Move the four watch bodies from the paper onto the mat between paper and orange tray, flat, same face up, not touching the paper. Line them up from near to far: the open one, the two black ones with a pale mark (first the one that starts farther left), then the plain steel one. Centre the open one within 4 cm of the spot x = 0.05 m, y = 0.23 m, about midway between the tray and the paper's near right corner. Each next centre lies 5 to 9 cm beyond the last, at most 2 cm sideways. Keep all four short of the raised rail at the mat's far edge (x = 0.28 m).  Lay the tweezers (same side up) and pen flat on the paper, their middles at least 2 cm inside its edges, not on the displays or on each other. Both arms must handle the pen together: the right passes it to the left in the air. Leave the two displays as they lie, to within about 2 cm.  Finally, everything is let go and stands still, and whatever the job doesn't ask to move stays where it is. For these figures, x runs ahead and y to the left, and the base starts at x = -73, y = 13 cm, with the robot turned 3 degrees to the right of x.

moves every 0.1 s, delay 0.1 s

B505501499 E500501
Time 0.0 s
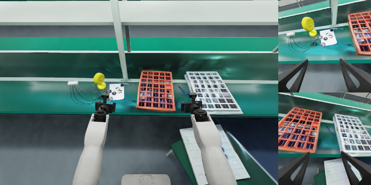C554 R588682361511560579599485498089e577654209 L437684361491560579599516498089e446653210 E500553

L498500500 B510501500
L498501499 B515502500
L498501499 B518502500
B519502500
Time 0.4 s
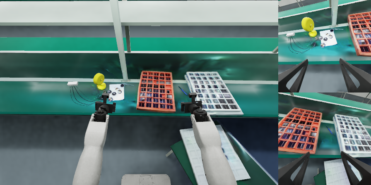C553 R590682363510560579599485498089e580653211 L439683363491560579599516499089e449652211 E500553

B520503500
B520503500
B520503500
B520503500
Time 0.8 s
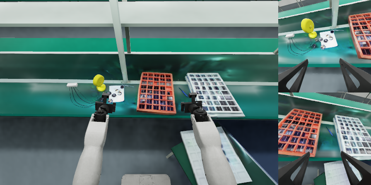C554 R591681364510560579599485498089e580652212 L440683364491560579599516499089e450652212 E500553

B520503500
B519503500
B519503500
B519503500
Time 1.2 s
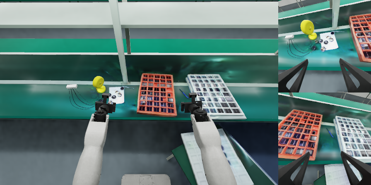C552 R590678364510560579599485499089e581649212 L440680363490560579599516499089e451649212 E500553

B520503500
B520503500
B520503500
B520503500
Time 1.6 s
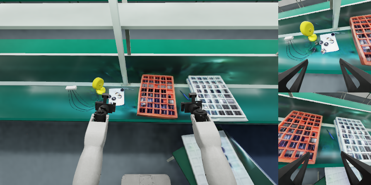C553 R590679364511560579599485497089e577650212 L439681366492560580599516498089e447650214 E500553

B520503500
B520503500
B520503500
B519503500
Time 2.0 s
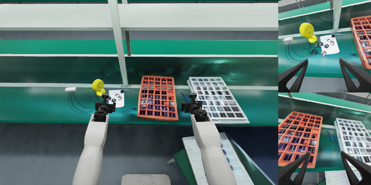C553 R589683361510560579599485499089e580654209 L438684360491560579599516499089e449654208 E500553

B519503500
B519503500
B520503500
B520503500
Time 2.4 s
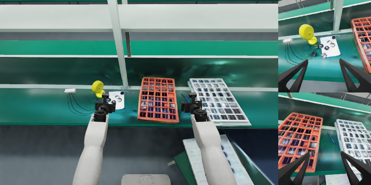C553 R591683365511560579599485497089e579654213 L440685366492560580599516498089e448654215 E500553

B520503500
B520503500
B520503500
B520503500
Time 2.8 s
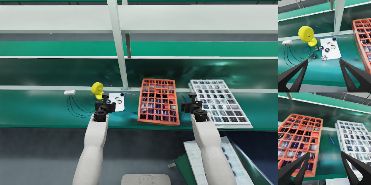C554 R591679366511560579599485498089e579650214 L440680366491560580599516498089e449650214 E500553

B520503500
B519502500
B519502500
B519503500
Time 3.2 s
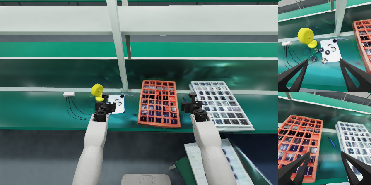C553 R591679363511560579599485498089e579650211 L440681364491560580599516498089e449650212 E500553

B520503500
B520503500
B520503500
B520503500
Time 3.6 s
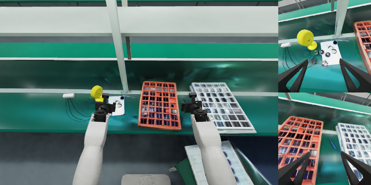C554 R590683359510560579599485498089e579654207 L439685359491560579599516499089e449654207 E500553

B520503500
B520503500
B520503500
B520503500
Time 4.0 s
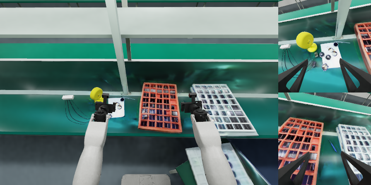C553 R585686364509560579599485500089e576658212 L434688361490560579599516500089e446657210 E500553

B519503500
B519503500
B519503500
B520503500
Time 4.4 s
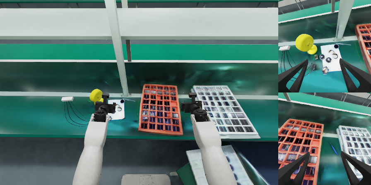C553 R590679366510560579599485498089e580651214 L439681366491560579599516499089e450650214 E500553

B520503500
B520503500
B520503500
B520503500
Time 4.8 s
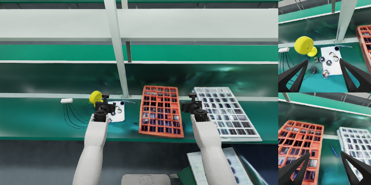C553 R587679359510560579599485499089e577650208 L436681359491560579599516499089e447650207 E500553

B520503500
B520503500
B519503500
B519503500
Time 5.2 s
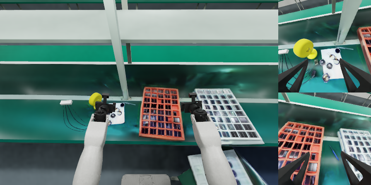C552 R588676368510560579599485498089e578647216 L437678368491560579599516499089e448647216 E500553

B519503500
B520503500
B520503500
B520503500
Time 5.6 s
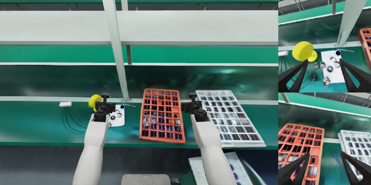C553 R591681365509560579599485499089e583652213 L440683363490560579599516500089e452652211 E500553

B520502500
B520502500
B520502500
B520503500
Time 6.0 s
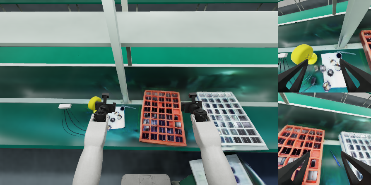C553 R590684360511560579599485497089e578655209 L439686362492560580599516498089e447655210 E500553

B520503500
B519503500
B519503500
B519503500
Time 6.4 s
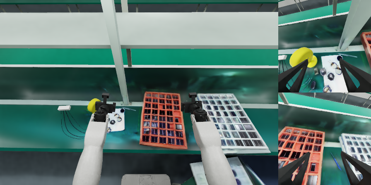C553 R591680363511560579599485497089e579651211 L440682364492560580599516498089e449651212 E500553

B520503500
B520503500
B520503500
B515503500
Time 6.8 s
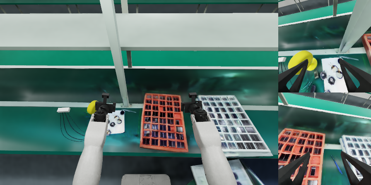C552 R593679368511560579599485498089e583650216 L443681368491560579599516499089e452650216 E500553

B510502500
B505502500
hold
hold
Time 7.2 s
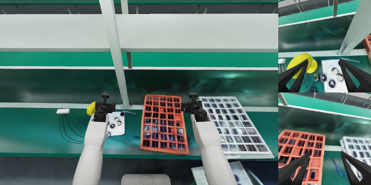C553 R590681362511560579599485498089e579652210 L440682362491560579599516498089e449652210 E500553

hold
L500504495498501500475
L499509490497502499475
L498521476492505499487
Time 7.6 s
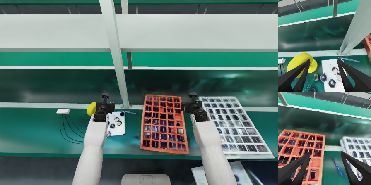C553 R589682364510560579599485499089e580653212 L438685362491561579599516499070e448653210 E500553

L496531465489507498500
L493539454486509499500
L493544448484511498500
L493546446483512498500
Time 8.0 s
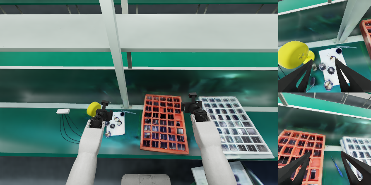C553 R589682364510560579599485499089e580653212 L438697349502572569598511486063e440651203 E500553

L491545447484511499500
L490544451485510499500
L493542454485509498500
L494537467490506499500
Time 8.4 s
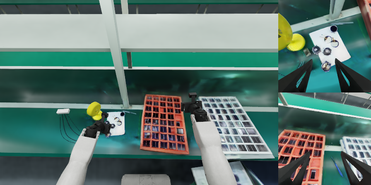C553 R589682364510560579599485499089e580653212 L437714329514585551595502469063e428647195 E500553

L494532480496503501500
L497523492
L502516496
L501507500
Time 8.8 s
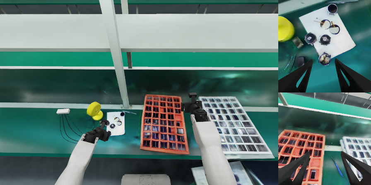C553 R589682364510560579599485499089e580653212 L435725321517588545594500465063e424645193 E500553

L500502502
L500499503
L501499502
hold
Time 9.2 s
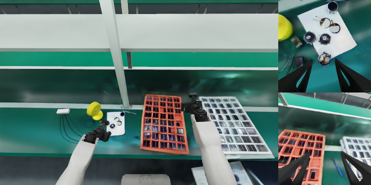C553 R589682364510560579599485499089e580653212 L435726321517588545594500465063e424645193 E500553

hold
L501509500
L502517499
L502520498
L502517498
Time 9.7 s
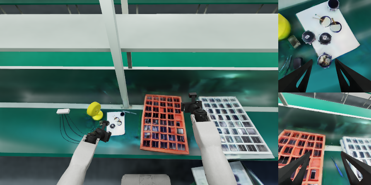C553 R589682364510560579599485499089e580653212 L435730321516588545594500465063e425646194 E500553

L501511500
L500507501
L500503501500499500469
L501501500500499500468
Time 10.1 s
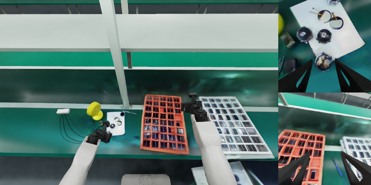C553 R589682364510560579599485499089e580653212 L436734321516588545594500465057e427647195 E500553

L501500500500500499481
L500500500500500499487
L499500500499500500487
L499500499499500500487
L499492500
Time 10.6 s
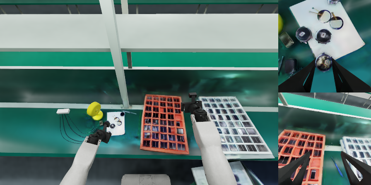C553 R589682364510560579599485499089e580653212 L436734321516588545594500466045e427647195 E500553

L500485500
L500480500
L498480500
L498488499
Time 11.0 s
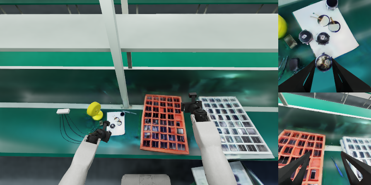C553 R589682364510560579599485499089e580653212 L437729321517588544594500466045e426646194 E500553

L499496499
hold
L499500498
L499500498
L499501498
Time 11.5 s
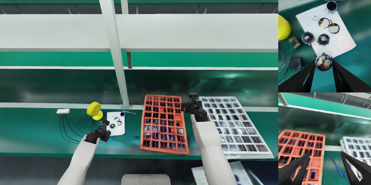C553 R589682364510560579599485499089e580653212 L437727321516588545594500465045e426646193 E500553

hold
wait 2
L506499499500499500490
L514499498500498500490
L535498495501494500490
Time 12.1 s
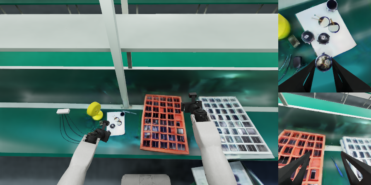C553 R589682364510560579599485499089e580653212 L437727320516588544594500466045e427646193 E500553

L554498492501491499490
L574499487500490498490
L582499486500489497490
L577498487500489498490e576505484
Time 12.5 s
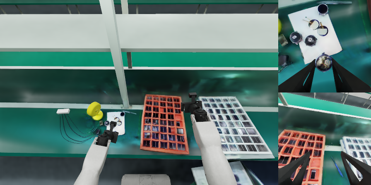C553 R589682364510560579599485499089e580653212 L454726318510588546597501477045e443649188 E500553

L575496489500488499490e576501486
L568503490500491499490e564499491
L564510491500494498490e552498495
L542518494500497498490
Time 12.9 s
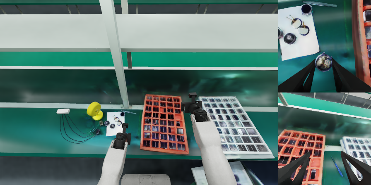C553 R589682364510560579599485499089e580653212 L476726315504588548599501489045e464650185 E500553

L516524497
L495520500
L494511502e489502506
L500503503501500500519e490502504
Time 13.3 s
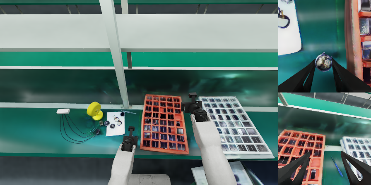C553 R589682364510560579599485499089e580653212 L484734312505588546600499491045e471650185 E500553

L500500504501501500519
L499500502500500501515
hold
hold
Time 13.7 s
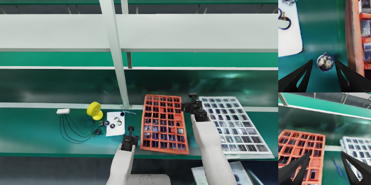C553 R589682364510560579599485499089e580653212 L483734313505588547600499491063e468650186 E500553

hold
hold
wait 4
L500493500
L500486500
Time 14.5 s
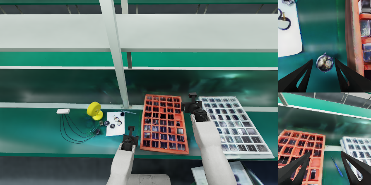C553 R589682364510560579599485499089e580653212 L484734313504588547600500491063e468650186 E500553

L491471506502497500500
L483461511503493500500e498499494
L463470521505485501500e504501503
L450484530507480501500
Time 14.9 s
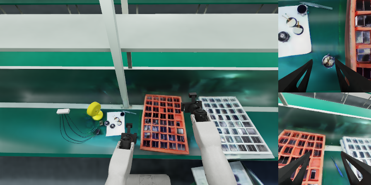C553 R589682364510560579599485499089e580653212 L479723316501587549600500498063e470650186 E500553

L438494534507477502500
L447495535507478501500
L452495537508478500500e506505534
L451495538508478500500e499506538
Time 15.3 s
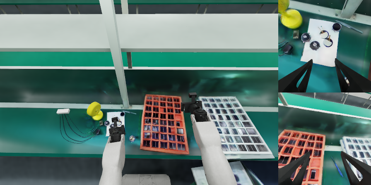C553 R589682364510560579599485499089e580653212 L454720328480582554595503530063e475651194 E500553

L447496536507480501500
L442496533506479503500
L462505527504488501500e484503531
L483513522502497498500e473503522
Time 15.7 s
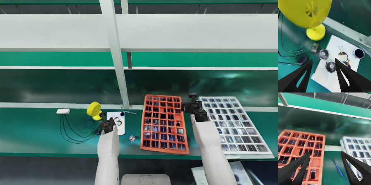C553 R589682364510560579599485499089e580653212 L432720340463576552582501557063e474653208 E500553

L490515511
L480514500
L493507499
L501503500e494501499
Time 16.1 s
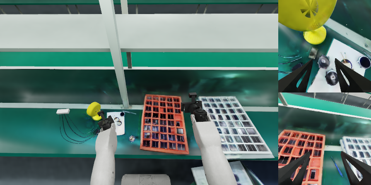C553 R589682364510560579599485499089e580653212 L428725344463577553582500557063e468653213 E500553

L502500501e494501498
L500499501
L495499500
L496499500
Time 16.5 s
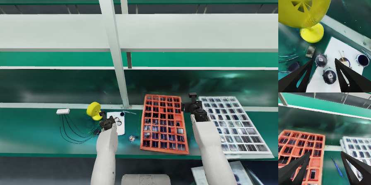C553 R589682364510560579599485499089e580653212 L430726344464577553582499557063e467653213 E500553

L498499500
hold
hold
hold
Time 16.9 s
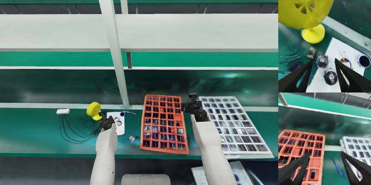C553 R589682364510560579599485499089e580653212 L429726344464577553582499557063e467653213 E500553

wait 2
L499509500
L498518500
L498522498
L499519498e489500503
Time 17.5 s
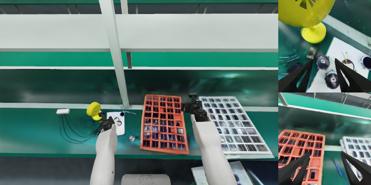C553 R589682364510560579599485499089e580653212 L428729344463576553582500558063e466653214 E500553

L501511501e488500502
L498506502
L497502501500500501469
L499501501500500500469
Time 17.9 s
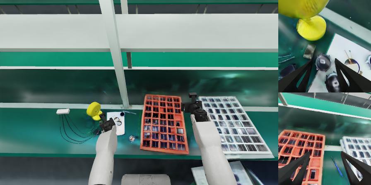C553 R589682364510560579599485499089e580653212 L428733344464577553582499557057e463654214 E500553

L501501501500500500482
L501501500500500500491
L501501501500500500491
L501501501500500500491
L501494500
L501486500
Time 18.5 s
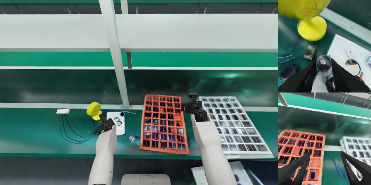C553 R589682364510560579599485499089e580653212 L428733344463576553582500557042e463654214 E500553

L501481500
L500480500
L500488499e494500494
L501497498e494500496
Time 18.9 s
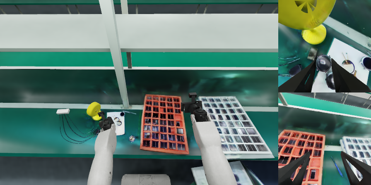C553 R589682364510560579599485499089e580653212 L428726345463576553582500557042e463654213 E500553

hold
L498500499
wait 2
L506500497500503500490
L512500495500505500490
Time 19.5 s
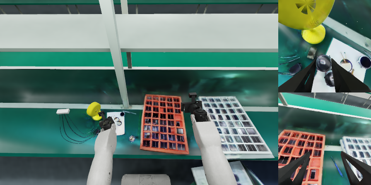C553 R589682364510560579599485499089e580653212 L429726344464576553582499557042e462654212 E500553

L530500490500511500490
L545499487500516500490
L558498482500520500490
L560499478499521500490
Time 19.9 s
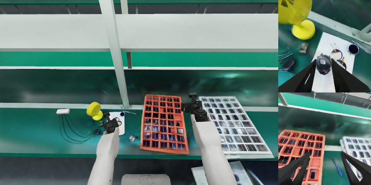C553 R589682364510560579599485499089e580653212 L442725341473576559591499542042e460653205 E500553

L560499478499522500490
L558498480500522500490
L552497482500520500490
L546498484500518500490
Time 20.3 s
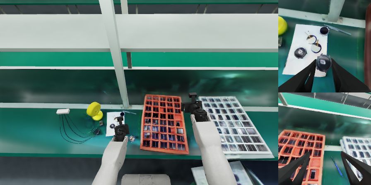C553 R589682364510560579599485499089e580653212 L467725333492576564599499513042e455652196 E500553

L537506488500510501490
L529513491500504501490
L518519496
L513521498
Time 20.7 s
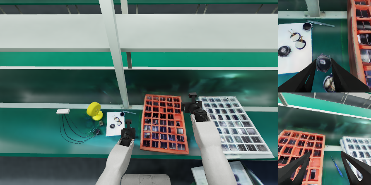C553 R589682364510560579599485499089e580653212 L480728329500576565600501500042e453652194 E500553

L505515501
L502508503
L503502503501500499523
L502500503501500499523
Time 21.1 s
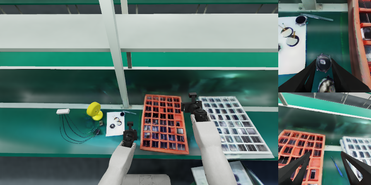C553 R589682364510560579599485499089e580653212 L482734328500576565600501500044e455652195 E500553

L503500501500500499517
L503500501
L503500500
L503500501
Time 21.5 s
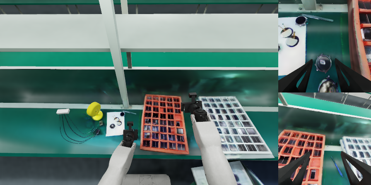C553 R589682364510560579599485499089e580653212 L482734328500576565600500500063e455652196 E500553

L503499501
L502500500
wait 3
L500492500
L500484500
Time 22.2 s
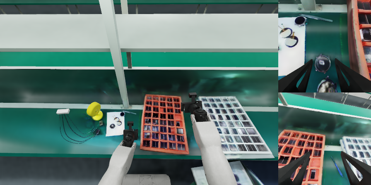C553 R589682364510560579599485499089e580653212 L482733329500576565600500499063e454652196 E500553

L486469504498504501500
L470461505495509502500
L442471512493513503500
L420485518492515505500
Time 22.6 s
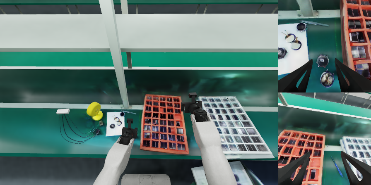C553 R589682364510560579599485499089e580653212 L480723329508579560599498490063e447651195 E500553

L415495519490517505500e413480537
L414495519489518504500e408471542
L421502517491516504500e420471540
L424508516492513504500e431471538
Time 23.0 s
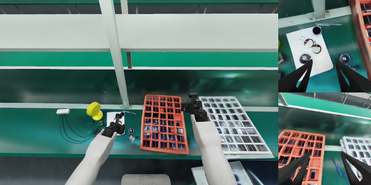C553 R589682364510560579599485499089e580653212 L459721334515584552597499474063e425647204 E500553

L439513512495508504500e452478530
L457514510497504503500e472486520
L480508505
L501503501
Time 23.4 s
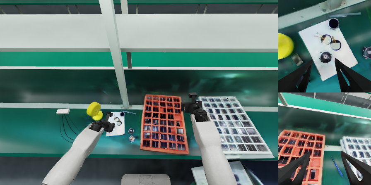C553 R589682364510560579599485499089e580653212 L439725337515588545594501466063e410641213 E500553

L509502497
L504501499
hold
hold
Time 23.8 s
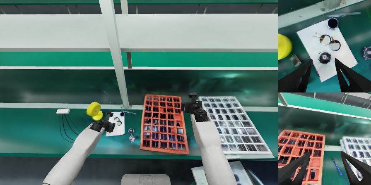C553 R589682364510560579599485499089e580653212 L441726337516588544594500465063e411641213 E500553

L501509501
L502517502
L503521500
L504518501
L502511503
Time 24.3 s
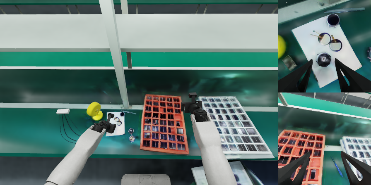C553 R589682364510560579599485499089e580653212 L442732337517588544594500465063e412642214 E500553

L501507503
L500503502501500501469
L500501501501500501469
L501501499500500500481
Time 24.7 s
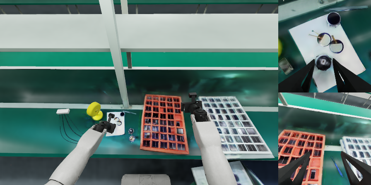C553 R589682364510560579599485499089e580653212 L442734338517588545594500465048e414642216 E500553

L501501499500500500487
L500501499500500500487
L500502499499500500487
L500494500
L500486500
L499481500
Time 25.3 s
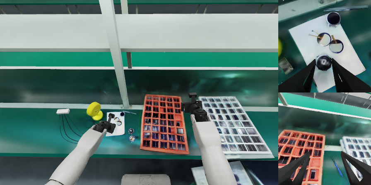C553 R589682364510560579599485499089e580653212 L443733338517588544594500465046e413642215 E500553

L497479501e485493497
L494487501e487493499
L493494501
L496499501
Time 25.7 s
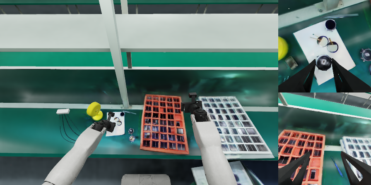C553 R589682364510560579599485499089e580653212 L443727338517588545594499465046e410641214 E500553

hold
hold
L505499501
L512499502
L530498505
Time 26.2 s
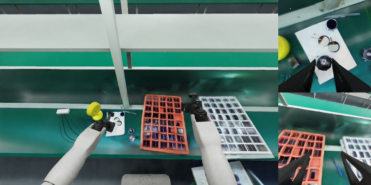C553 R589682364510560579599485499089e580653212 L443727338516588544594500466045e411641215 E500553

L545498507
L560495510
L567493512
L562494512e531511515
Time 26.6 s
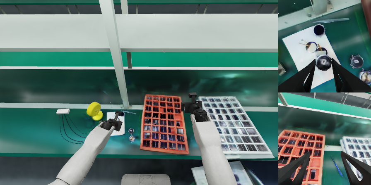C553 R589682364510560579599485499089e580653212 L459727340515589544594501466045e419645217 E500553

L556496512e528509516
L542505509
L526513509
L514520504
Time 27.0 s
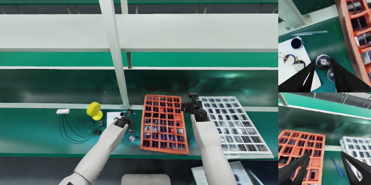C553 R589682364510560579599485499089e580653212 L479726344517588544594499465045e431648223 E500553

L508521502
L502515501
L500509501e496498506
L500503502501500500519e494498505
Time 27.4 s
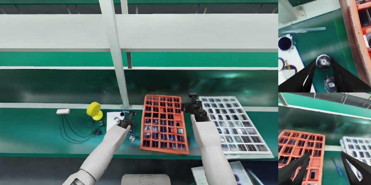C553 R589682364510560579599485499089e580653212 L482734344516588544594500466045e434649225 E500553

L500500502501500500519
L498500501500500500516
L498501499
L498501499
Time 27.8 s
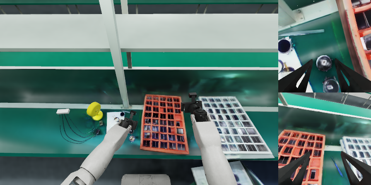C553 R589682364510560579599485499089e580653212 L483734345516588545594501465063e434649226 E500553

L498501500
hold
hold
hold
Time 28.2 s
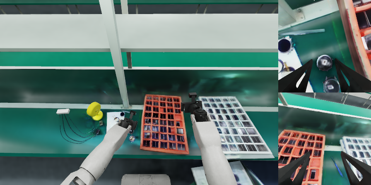C553 R589682364510560579599485499089e580653212 L482734345516588545594501465063e433649226 E500553

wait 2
L500494500
L500488500
L495473505503499499500
L490462510506498498500
L474469524509496498500
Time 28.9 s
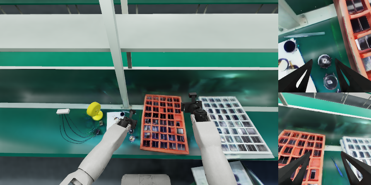C553 R589682364510560579599485499089e580653212 L482727346518587547594499466063e431648226 E500553

L460481536510495498500
L456492540509495498500e481491517
L458494540509496498500e484491520
L468503532507497499500
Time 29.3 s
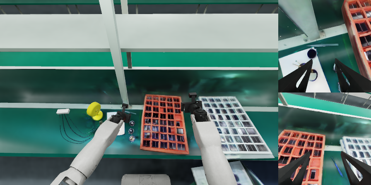C553 R589682364510560579599485499089e580653212 L469720358518579558596499472063e426646227 E500553

L479513521504498500500
L493516508
L503513501
L507506500
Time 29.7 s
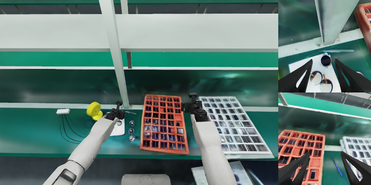C553 R589682364510560579599485499089e580653212 L459724365516576562597501475063e424645233 E500553

L506501501
L504499502
L502499502
L502499501
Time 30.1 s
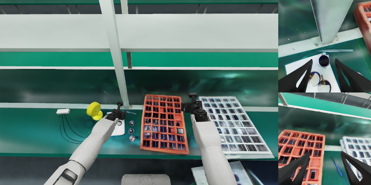C553 R589682364510560579599485499089e580653212 L460725365516576562597500474063e425645233 E500553

L502500501
L502500500
L502500500
hold
hold
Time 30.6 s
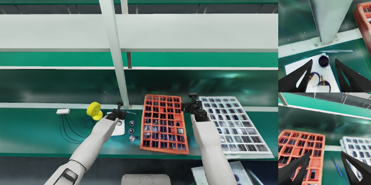C553 R589682364510560579599485499089e580653212 L460725365517576563597500474063e425645233 E500553

hold
L500509500
L499518500
L499521500
L499518500
L499510501
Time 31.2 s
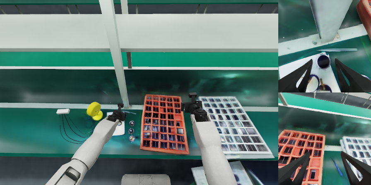C553 R589682364510560579599485499089e580653212 L460731365517576563597500474063e427645234 E500553

L499506502
L499503501500500500469
L500501501500500500469
L500500500500500500481
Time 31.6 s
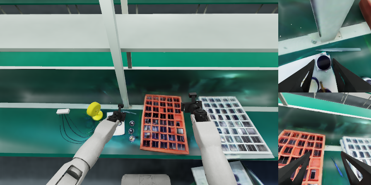C553 R589682364510560579599485499089e580653212 L460734365516576563597501474046e428645236 E500553

L500500500500500499491
L500500500500500500491
L499500500500500500491
L499493500
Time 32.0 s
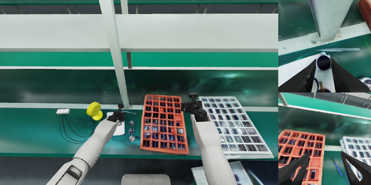C553 R589682364510560579599485499089e580653212 L461733365517576563596500474042e428645235 E500553

L499485500
L499480500
L495480501
L493489500
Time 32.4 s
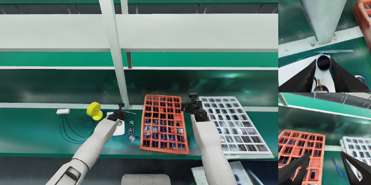C553 R589682364510560579599485499089e580653212 L462728366518576563596500473042e427645234 E500553

L495497499
L497501498
L498501498
L498500499
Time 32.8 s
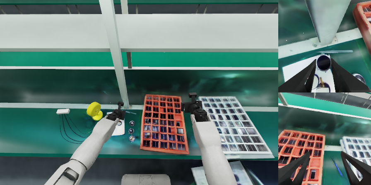C553 R589682364510560579599485499089e580653212 L461726366517576563596500473042e426645234 E500553

hold
hold
hold
hold
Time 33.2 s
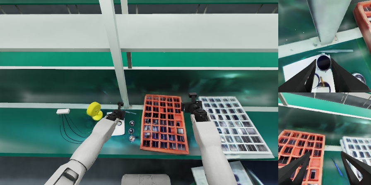C553 R589682364510560579599485499089e580653212 L461726365517576563596500473042e426645233 E500553

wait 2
L507499498500502500490
L514499496500505500490
L531497491500511500490
L545497486500515500490
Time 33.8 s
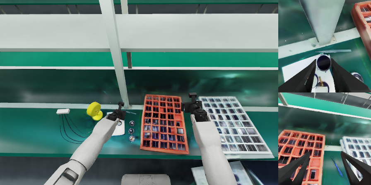C553 R589682364510560579599485499089e580653212 L464726364520576562595500470042e425645234 E500553

L545501489500516500490
L538507493500514500490
L522514498501508500490
L508521501501503500490
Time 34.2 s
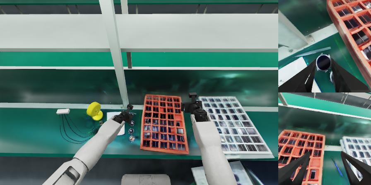C553 R589682364510560579599485499089e580653212 L480728359532576556587500451042e425644235 E500553

L504519499
L505513498
L506505500500501499523
L505501501500501499523
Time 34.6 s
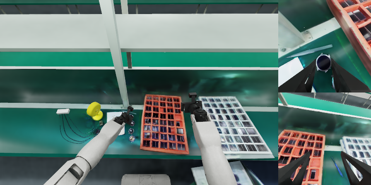C553 R589682364510560579599485499089e580653212 L480734359532576556587501450044e427645237 E500553

L505500501500501500518
L504501499
L504501498
L504501499
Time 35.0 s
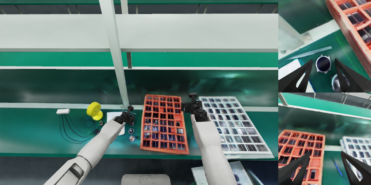C553 R589682364510560579599485499089e580653212 L480733360532576556587501450063e428645238 E500553

L503501499
L502501499
hold
hold
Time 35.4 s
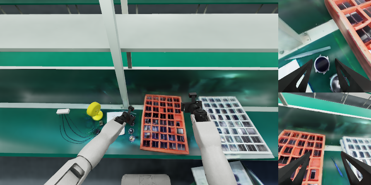C553 R589682364510560579599485499089e580653212 L481733360532576556586500450063e428645238 E500553

hold
R502503499499499500460 L500494500
R504505498497498500460 L500487500
R509510495493496499460 L498477501502511502500
R515516492490495497476 L493473502504523505500
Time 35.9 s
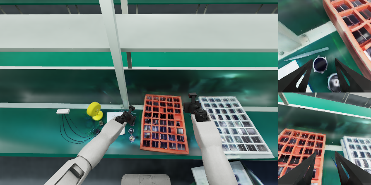C553 R589683363508563578599486502046e582653213 L484731359535576555585500447063e426644238 E500553

R522522489487492496492 L477475508505529508460
R526525488484490496500 L466473519507528508460
R532528486482489496500 L463478522507529508472
R536527487482489495500 L465484520507529508493
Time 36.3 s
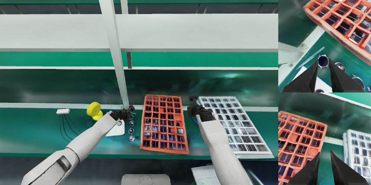C553 R595694358501577564597484517030e596650215 L480723359549577542555510417024e413635246 E500553

R536528486481489495500 L465491517506529508500
R535529486480488495500 L468492516506530507500
R537529486480488495500e554472527 L469492518506530507500
R540529487480488494500e550469532 L471491521506529507500
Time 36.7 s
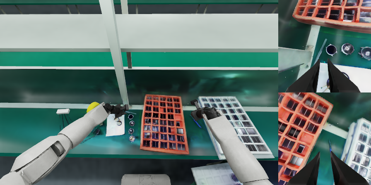C553 R604706351496591541592488537030e615643222 L468721362556580523512520403022e408626258 E500553

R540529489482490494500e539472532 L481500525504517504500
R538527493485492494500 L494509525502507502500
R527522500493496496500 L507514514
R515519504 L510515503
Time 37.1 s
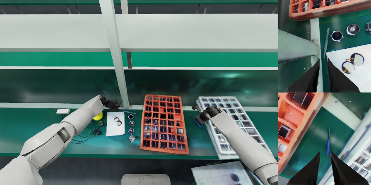C553 R616719346497598518586493551030e627634232 L459722371554582516490525404022e413622269 E500553

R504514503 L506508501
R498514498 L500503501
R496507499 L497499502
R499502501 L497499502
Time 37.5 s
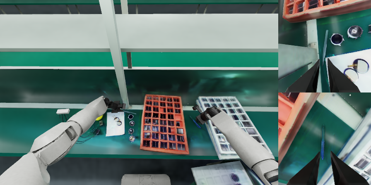C553 R618724347498598518585492552030e627634235 L463725370555582514489524403022e418624271 E500553

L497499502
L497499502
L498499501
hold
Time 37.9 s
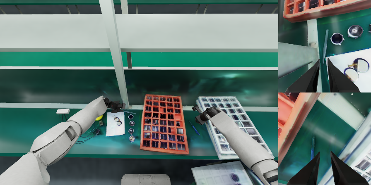C553 R618724347498598518585492552030e626634235 L462725370555582514489524404022e417624271 E500553

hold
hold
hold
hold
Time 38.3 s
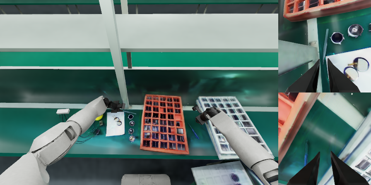C553 R618724347498598518585492552030e626634234 L462725371555582514489524404022e417624271 E500553

R496499494501502502500
R493497487503503503500
R485497470505507506500
R477501453506509509500
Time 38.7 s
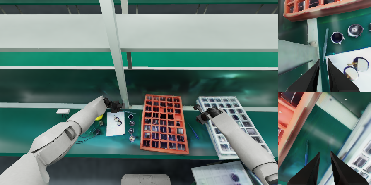C553 R618721347497597523587491548030e626635230 L462725371555582514489524404022e417624271 E500553

R472508447506510510500e482516434
R471511446506511511500e477516433
R476510455504508508500e481511447
R482508465502505505500e488506462
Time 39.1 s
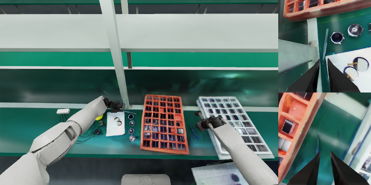C553 R612722334491595530592496539030e623639214 L462725371555582514489524404022e417624271 E500553

R488506479500501503500
R494503493
R500496505
R501495505
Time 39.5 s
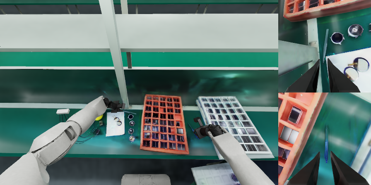C553 R608726325489595530593499537030e620640205 L462725371555582514489524404022e417624271 E500553

R500497502
R499498501
hold
hold
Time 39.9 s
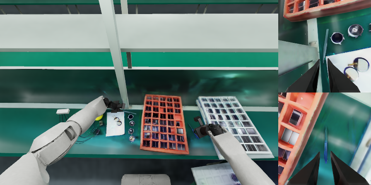C553 R608725326489594531593499536030e620640205 L462725371555582514489524404022e417624271 E500553

hold
R501510502 L501506502500495497500
R501520504 L503511504500490494500
R501521505 L503516502500491494500
R497516503 L507519497499495496500
R497508502 L508514498499498498500
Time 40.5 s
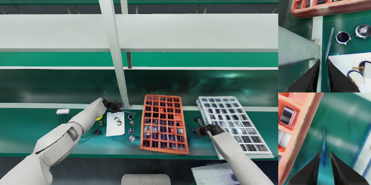C553 R609730327488594531593500536030e619641208 L461728373558579521501525403022e420625271 E500553

R500503501 L507508502
L503502503
L502499503
hold
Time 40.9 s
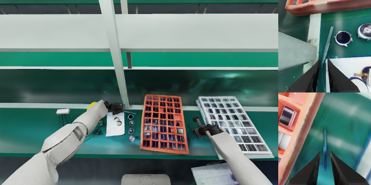C553 R609731327488594531593500536030e618642209 L463732372559578521502524403022e425627271 E500553

hold
hold
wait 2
R499503500 L500502501
R499506501500501500500 L500504502
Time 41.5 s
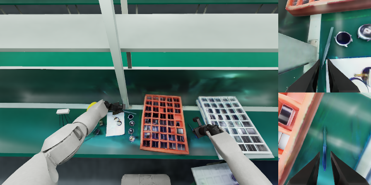C553 R609732327488594531593500536030e618642209 L463732372559578521502525403022e425627272 E500553

R499507500 L500504503
R498507500 L502504502
R499505500 L503504501500500500495
R500504500 L502504500500500500495
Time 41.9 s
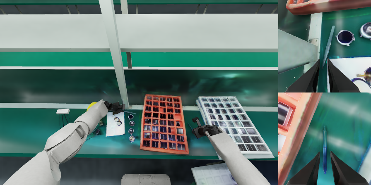C553 R609734327488594531593500536030e617642209 L462733373559578522503525403021e427627273 E500553

R500502500 L501503500
L500502500
R499501500500500500470 L500501500500500500484
R499501500500500500470 L501501500500500500484
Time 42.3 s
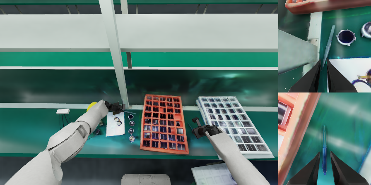C553 R609735328489594531594500535023e617642209 L463734373559578522503525403012e429627274 E500553

R499501500500500500484 L501501499499500500494
R500501500500500500491 L500501499499501501495
R500501500500500500491 L501501499500501500495
R500500500500500500491 L501501499500500500495
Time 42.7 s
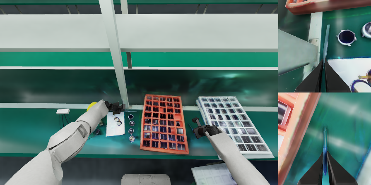C553 R609735327489594531594500535010e617642209 L463734374559578522503525403005e428627274 E500553

R500495500 L500494498
R500490500 L500486497
R500478500 L498481495
R501469499 L491480497
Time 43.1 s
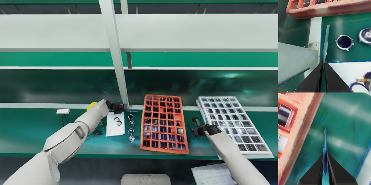C553 R609731325489594532594500535010e617641206 L468729371560578520501525403005e426625271 E500553

R505475498e517491493 L491488499
R505486497e514492496 L494496499
R504492498 L497500500
R502494498
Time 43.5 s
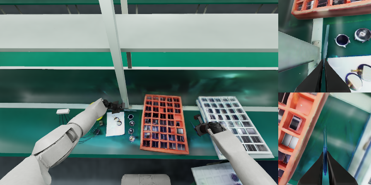C553 R609724329489594532594499535010e621640208 L462727372558578522502525403005e419626269 E500553

R501496498
R501498498
R501500498
R501499498
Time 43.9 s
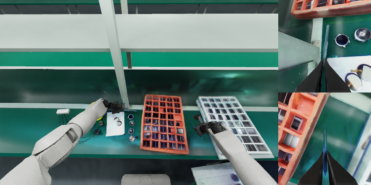C553 R608723329489594532593499536010e621640207 L462727372558578522502525403005e419626269 E500553

R501499498
hold
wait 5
R496493500 L496500493
R492487500 L492499487
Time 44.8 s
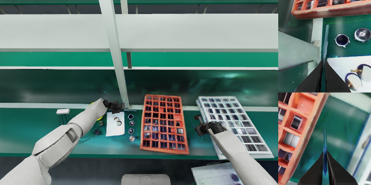C553 R608722328489594532593499536010e622640207 L463727372559578522502525403005e418626268 E500553

R475475500504496499491 L482499471499497500495
R480482500504496498491 L477501475499496501495
R471478498505493498491 L467503464498494501495
R454483497511487495491 L465502457497490501495
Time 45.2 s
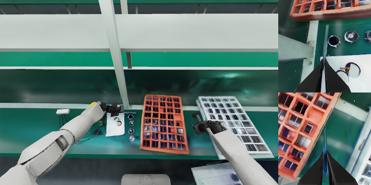C553 R602713326489593536592497538010e622638201 L461724362559578522505524403005e409624259 E500553

R460488498510488496491 L477498464498492500496
R450495496512486496491e502498492 L469504457497492502495
R472498498508492497491e504498496 L476502471498493501496
R455496500512486496491 L478497463498493499496
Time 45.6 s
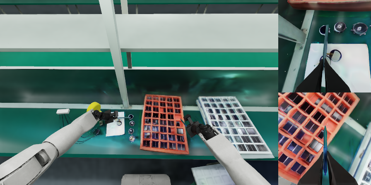C553 R584710327487588547584484553010e622639200 L450725350556579527518521404005e396623246 E500553

R444497503517482493491 L469499457497490501496
R425499500520477492491 L471505454498491500496
R420498499519477494491 L469517455497494502496
R426495505521479493491 L479524472498497502496
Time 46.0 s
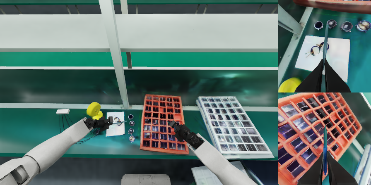C553 R561709322481577561565464567010e621638197 L443724335553579531528518406005e387618234 E500553

R428493508521479493491 L493523488e509511493
R427496507521479492491 L501516501e512513499
R425497506520478492491 L505512501
R424497506520478493491 L503507497500500499516
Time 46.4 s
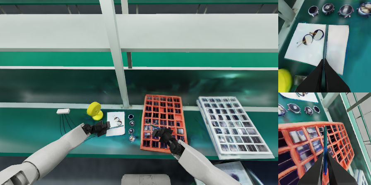C553 R531710324467560572537438569010e616642206 L437732331551579532531518407005e388622230 E500553

R424495507521478493491 L501503499500500500516
R424495508521479493491 L499495499500500500513
R424495509521479493491 L498488499
R424496511520478493491 L501472496495499502513
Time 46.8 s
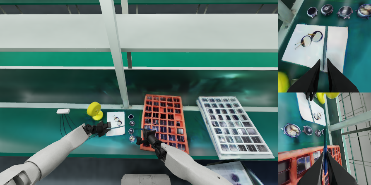C553 R501710323449544574509417556010e607646218 L439732331552579532531517407019e388622230 E500553

R424497513520479493491 L500459496491497504513
R434497517518482494491e459506538 L511447495485495505508
R440497516515484496491 L519443493480492506500
R451498512508492498491 L525449492482494505500
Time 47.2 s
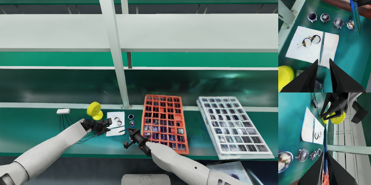C553 R474711325432531566488406532010e593649231 L442718327546587519537501407032e382615230 E500553

R460500509503497499491 L525459493486495504500
R471498505 L515475495490497503500
R479500501 L509485496494498502500
R489499500 L502494498
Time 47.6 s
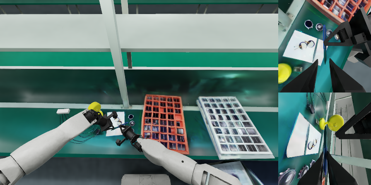C553 R461710329429529565486405527010e582650237 L450703325541591506544486411032e380612233 E500553

R497500501 L500499499
hold
L498501499
L498501499
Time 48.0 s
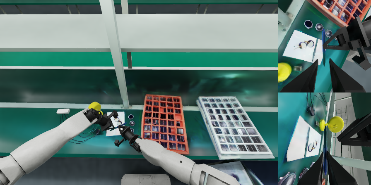C553 R459710328429529564486405527010e581650237 L451702325541591505544485412032e380612234 E500553

L498501499
L498502499
L499501499
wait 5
L500511498500499500500
L499522495
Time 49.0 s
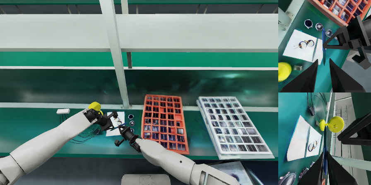C553 R460710328429529564486405527010e581650237 L451702324540591505544485412032e380612234 E500553

L499526493499499500500
L502524492
L503515496
L502509500
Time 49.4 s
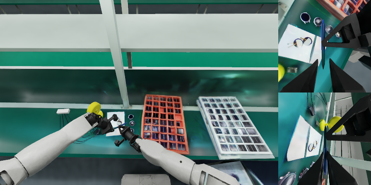C553 R460710328429529564486405527010e581650237 L450710322540592505545484412032e381614233 E500553

L500504501500499500490
L501502501500499500490
L502500501500500499494
L502500501
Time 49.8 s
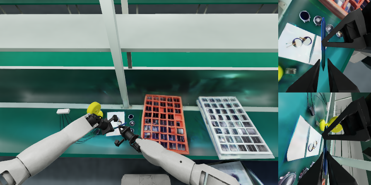C553 R460710328429529564486405527010e581650237 L450712322540592505546485412021e382615232 E500553

hold
hold
L501500501500500500479
L500500501500500500479
L500500500500500500491
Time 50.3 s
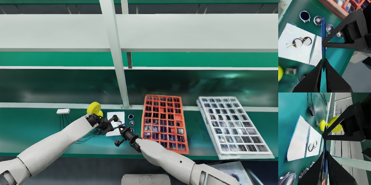C553 R460710328429529564486405527010e581650237 L450712322540592505546485412009e382615232 E500553

L501500499500500500492
L500500499500500500492
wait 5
R500501500500500500523
R500500500500500500523
R500500500500500500519
hold
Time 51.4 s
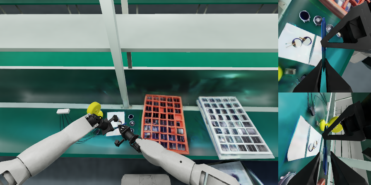C553 R460710328429529564486405527030e581650237 L450713322540592505546485412009e382615232 E500553

hold
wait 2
R506498494
R512496489
R526492480500500500539 L497504502501503500492
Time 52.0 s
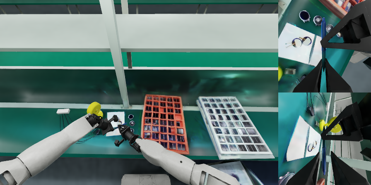C553 R460709328429528564486405526031e583650236 L450712322540591505546485412009e382615233 E500553

R540494472499501499539 L493509503501505500492
R544497474499500499525 L483520505503511501492
R542500480499500499506 L478528508504516502492
R534500489 L478533508504516503492
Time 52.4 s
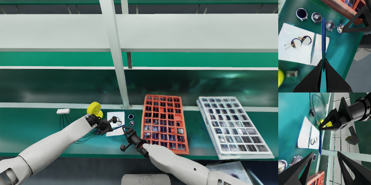C553 R472705319429528564486405527069e596648231 L446718322540591503535487407009e383616235 E500553

R526497492 L483532510504514501492
R517498496 L492528507503508500492
R510498496 L498526503
R505500497 L502518501
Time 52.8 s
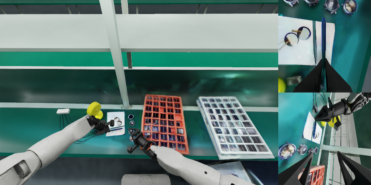C553 R482704318429529565485405526069e605646228 L439730325538592501520492402009e387618239 E500553

R502500497 L504512499
R501501498 L502506500500500500514
R501502498 L500502501500500500512
R500501498 L500501501500500500510
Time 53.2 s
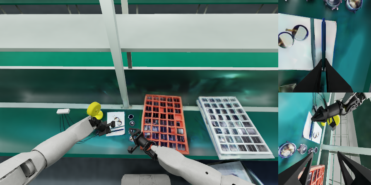C553 R482704317429528565486405526069e605646227 L440734324539592500520492402014e390621240 E500553

hold
hold
hold
hold
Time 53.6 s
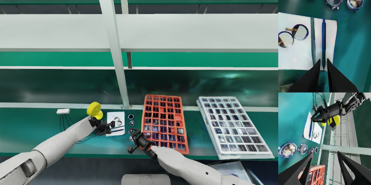C553 R482704317429529565486405527069e605646227 L440734324539592501520492402019e390621240 E500553

hold
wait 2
L500493499
L500486499
L501466498500500500540
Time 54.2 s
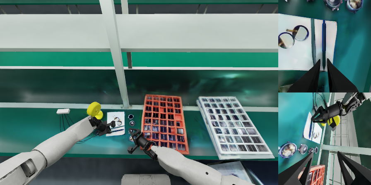C553 R482704317429529565486405527069e605646227 L441733325539592501520492402019e389620240 E500553

L498453496500499501540
L497449496501499500537
L497455494501500501518
L499470491499500501507
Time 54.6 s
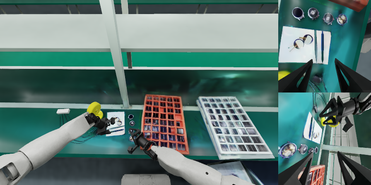C553 R482704317429529565486405527069e605646227 L442716324539592502520494402066e382613237 E500553

L501482491
L500493495
L499498497
hold
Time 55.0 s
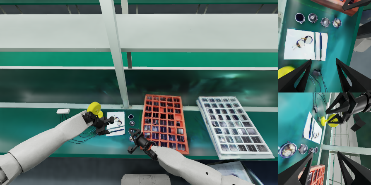C553 R482704317429529565486405527069e605646227 L442710322538592501520493402069e378609235 E500553

L498499499
hold
hold
hold
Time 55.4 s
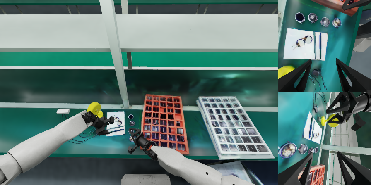C553 R482704317429529565486405527069e605646227 L442709322538592501520492402069e378609235 E500553

hold
hold
hold
hold
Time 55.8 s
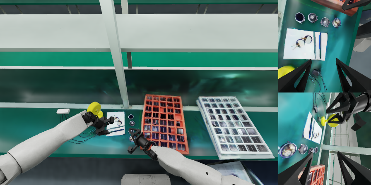C553 R482704317429529565486405527069e605646227 L442709322538592501520492402069e378609235 E500553

hold
hold
hold
hold
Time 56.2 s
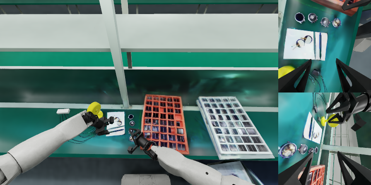C553 R482704317429529565486405527069e605646227 L442709322538592501520492402069e378609235 E500553

hold
hold
hold
hold
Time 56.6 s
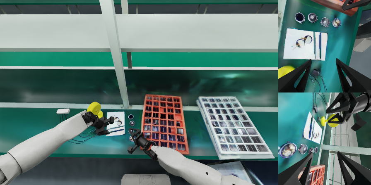C553 R482704317429529565486405527069e605646227 L442709322538592501520492402069e378609235 E500553

done
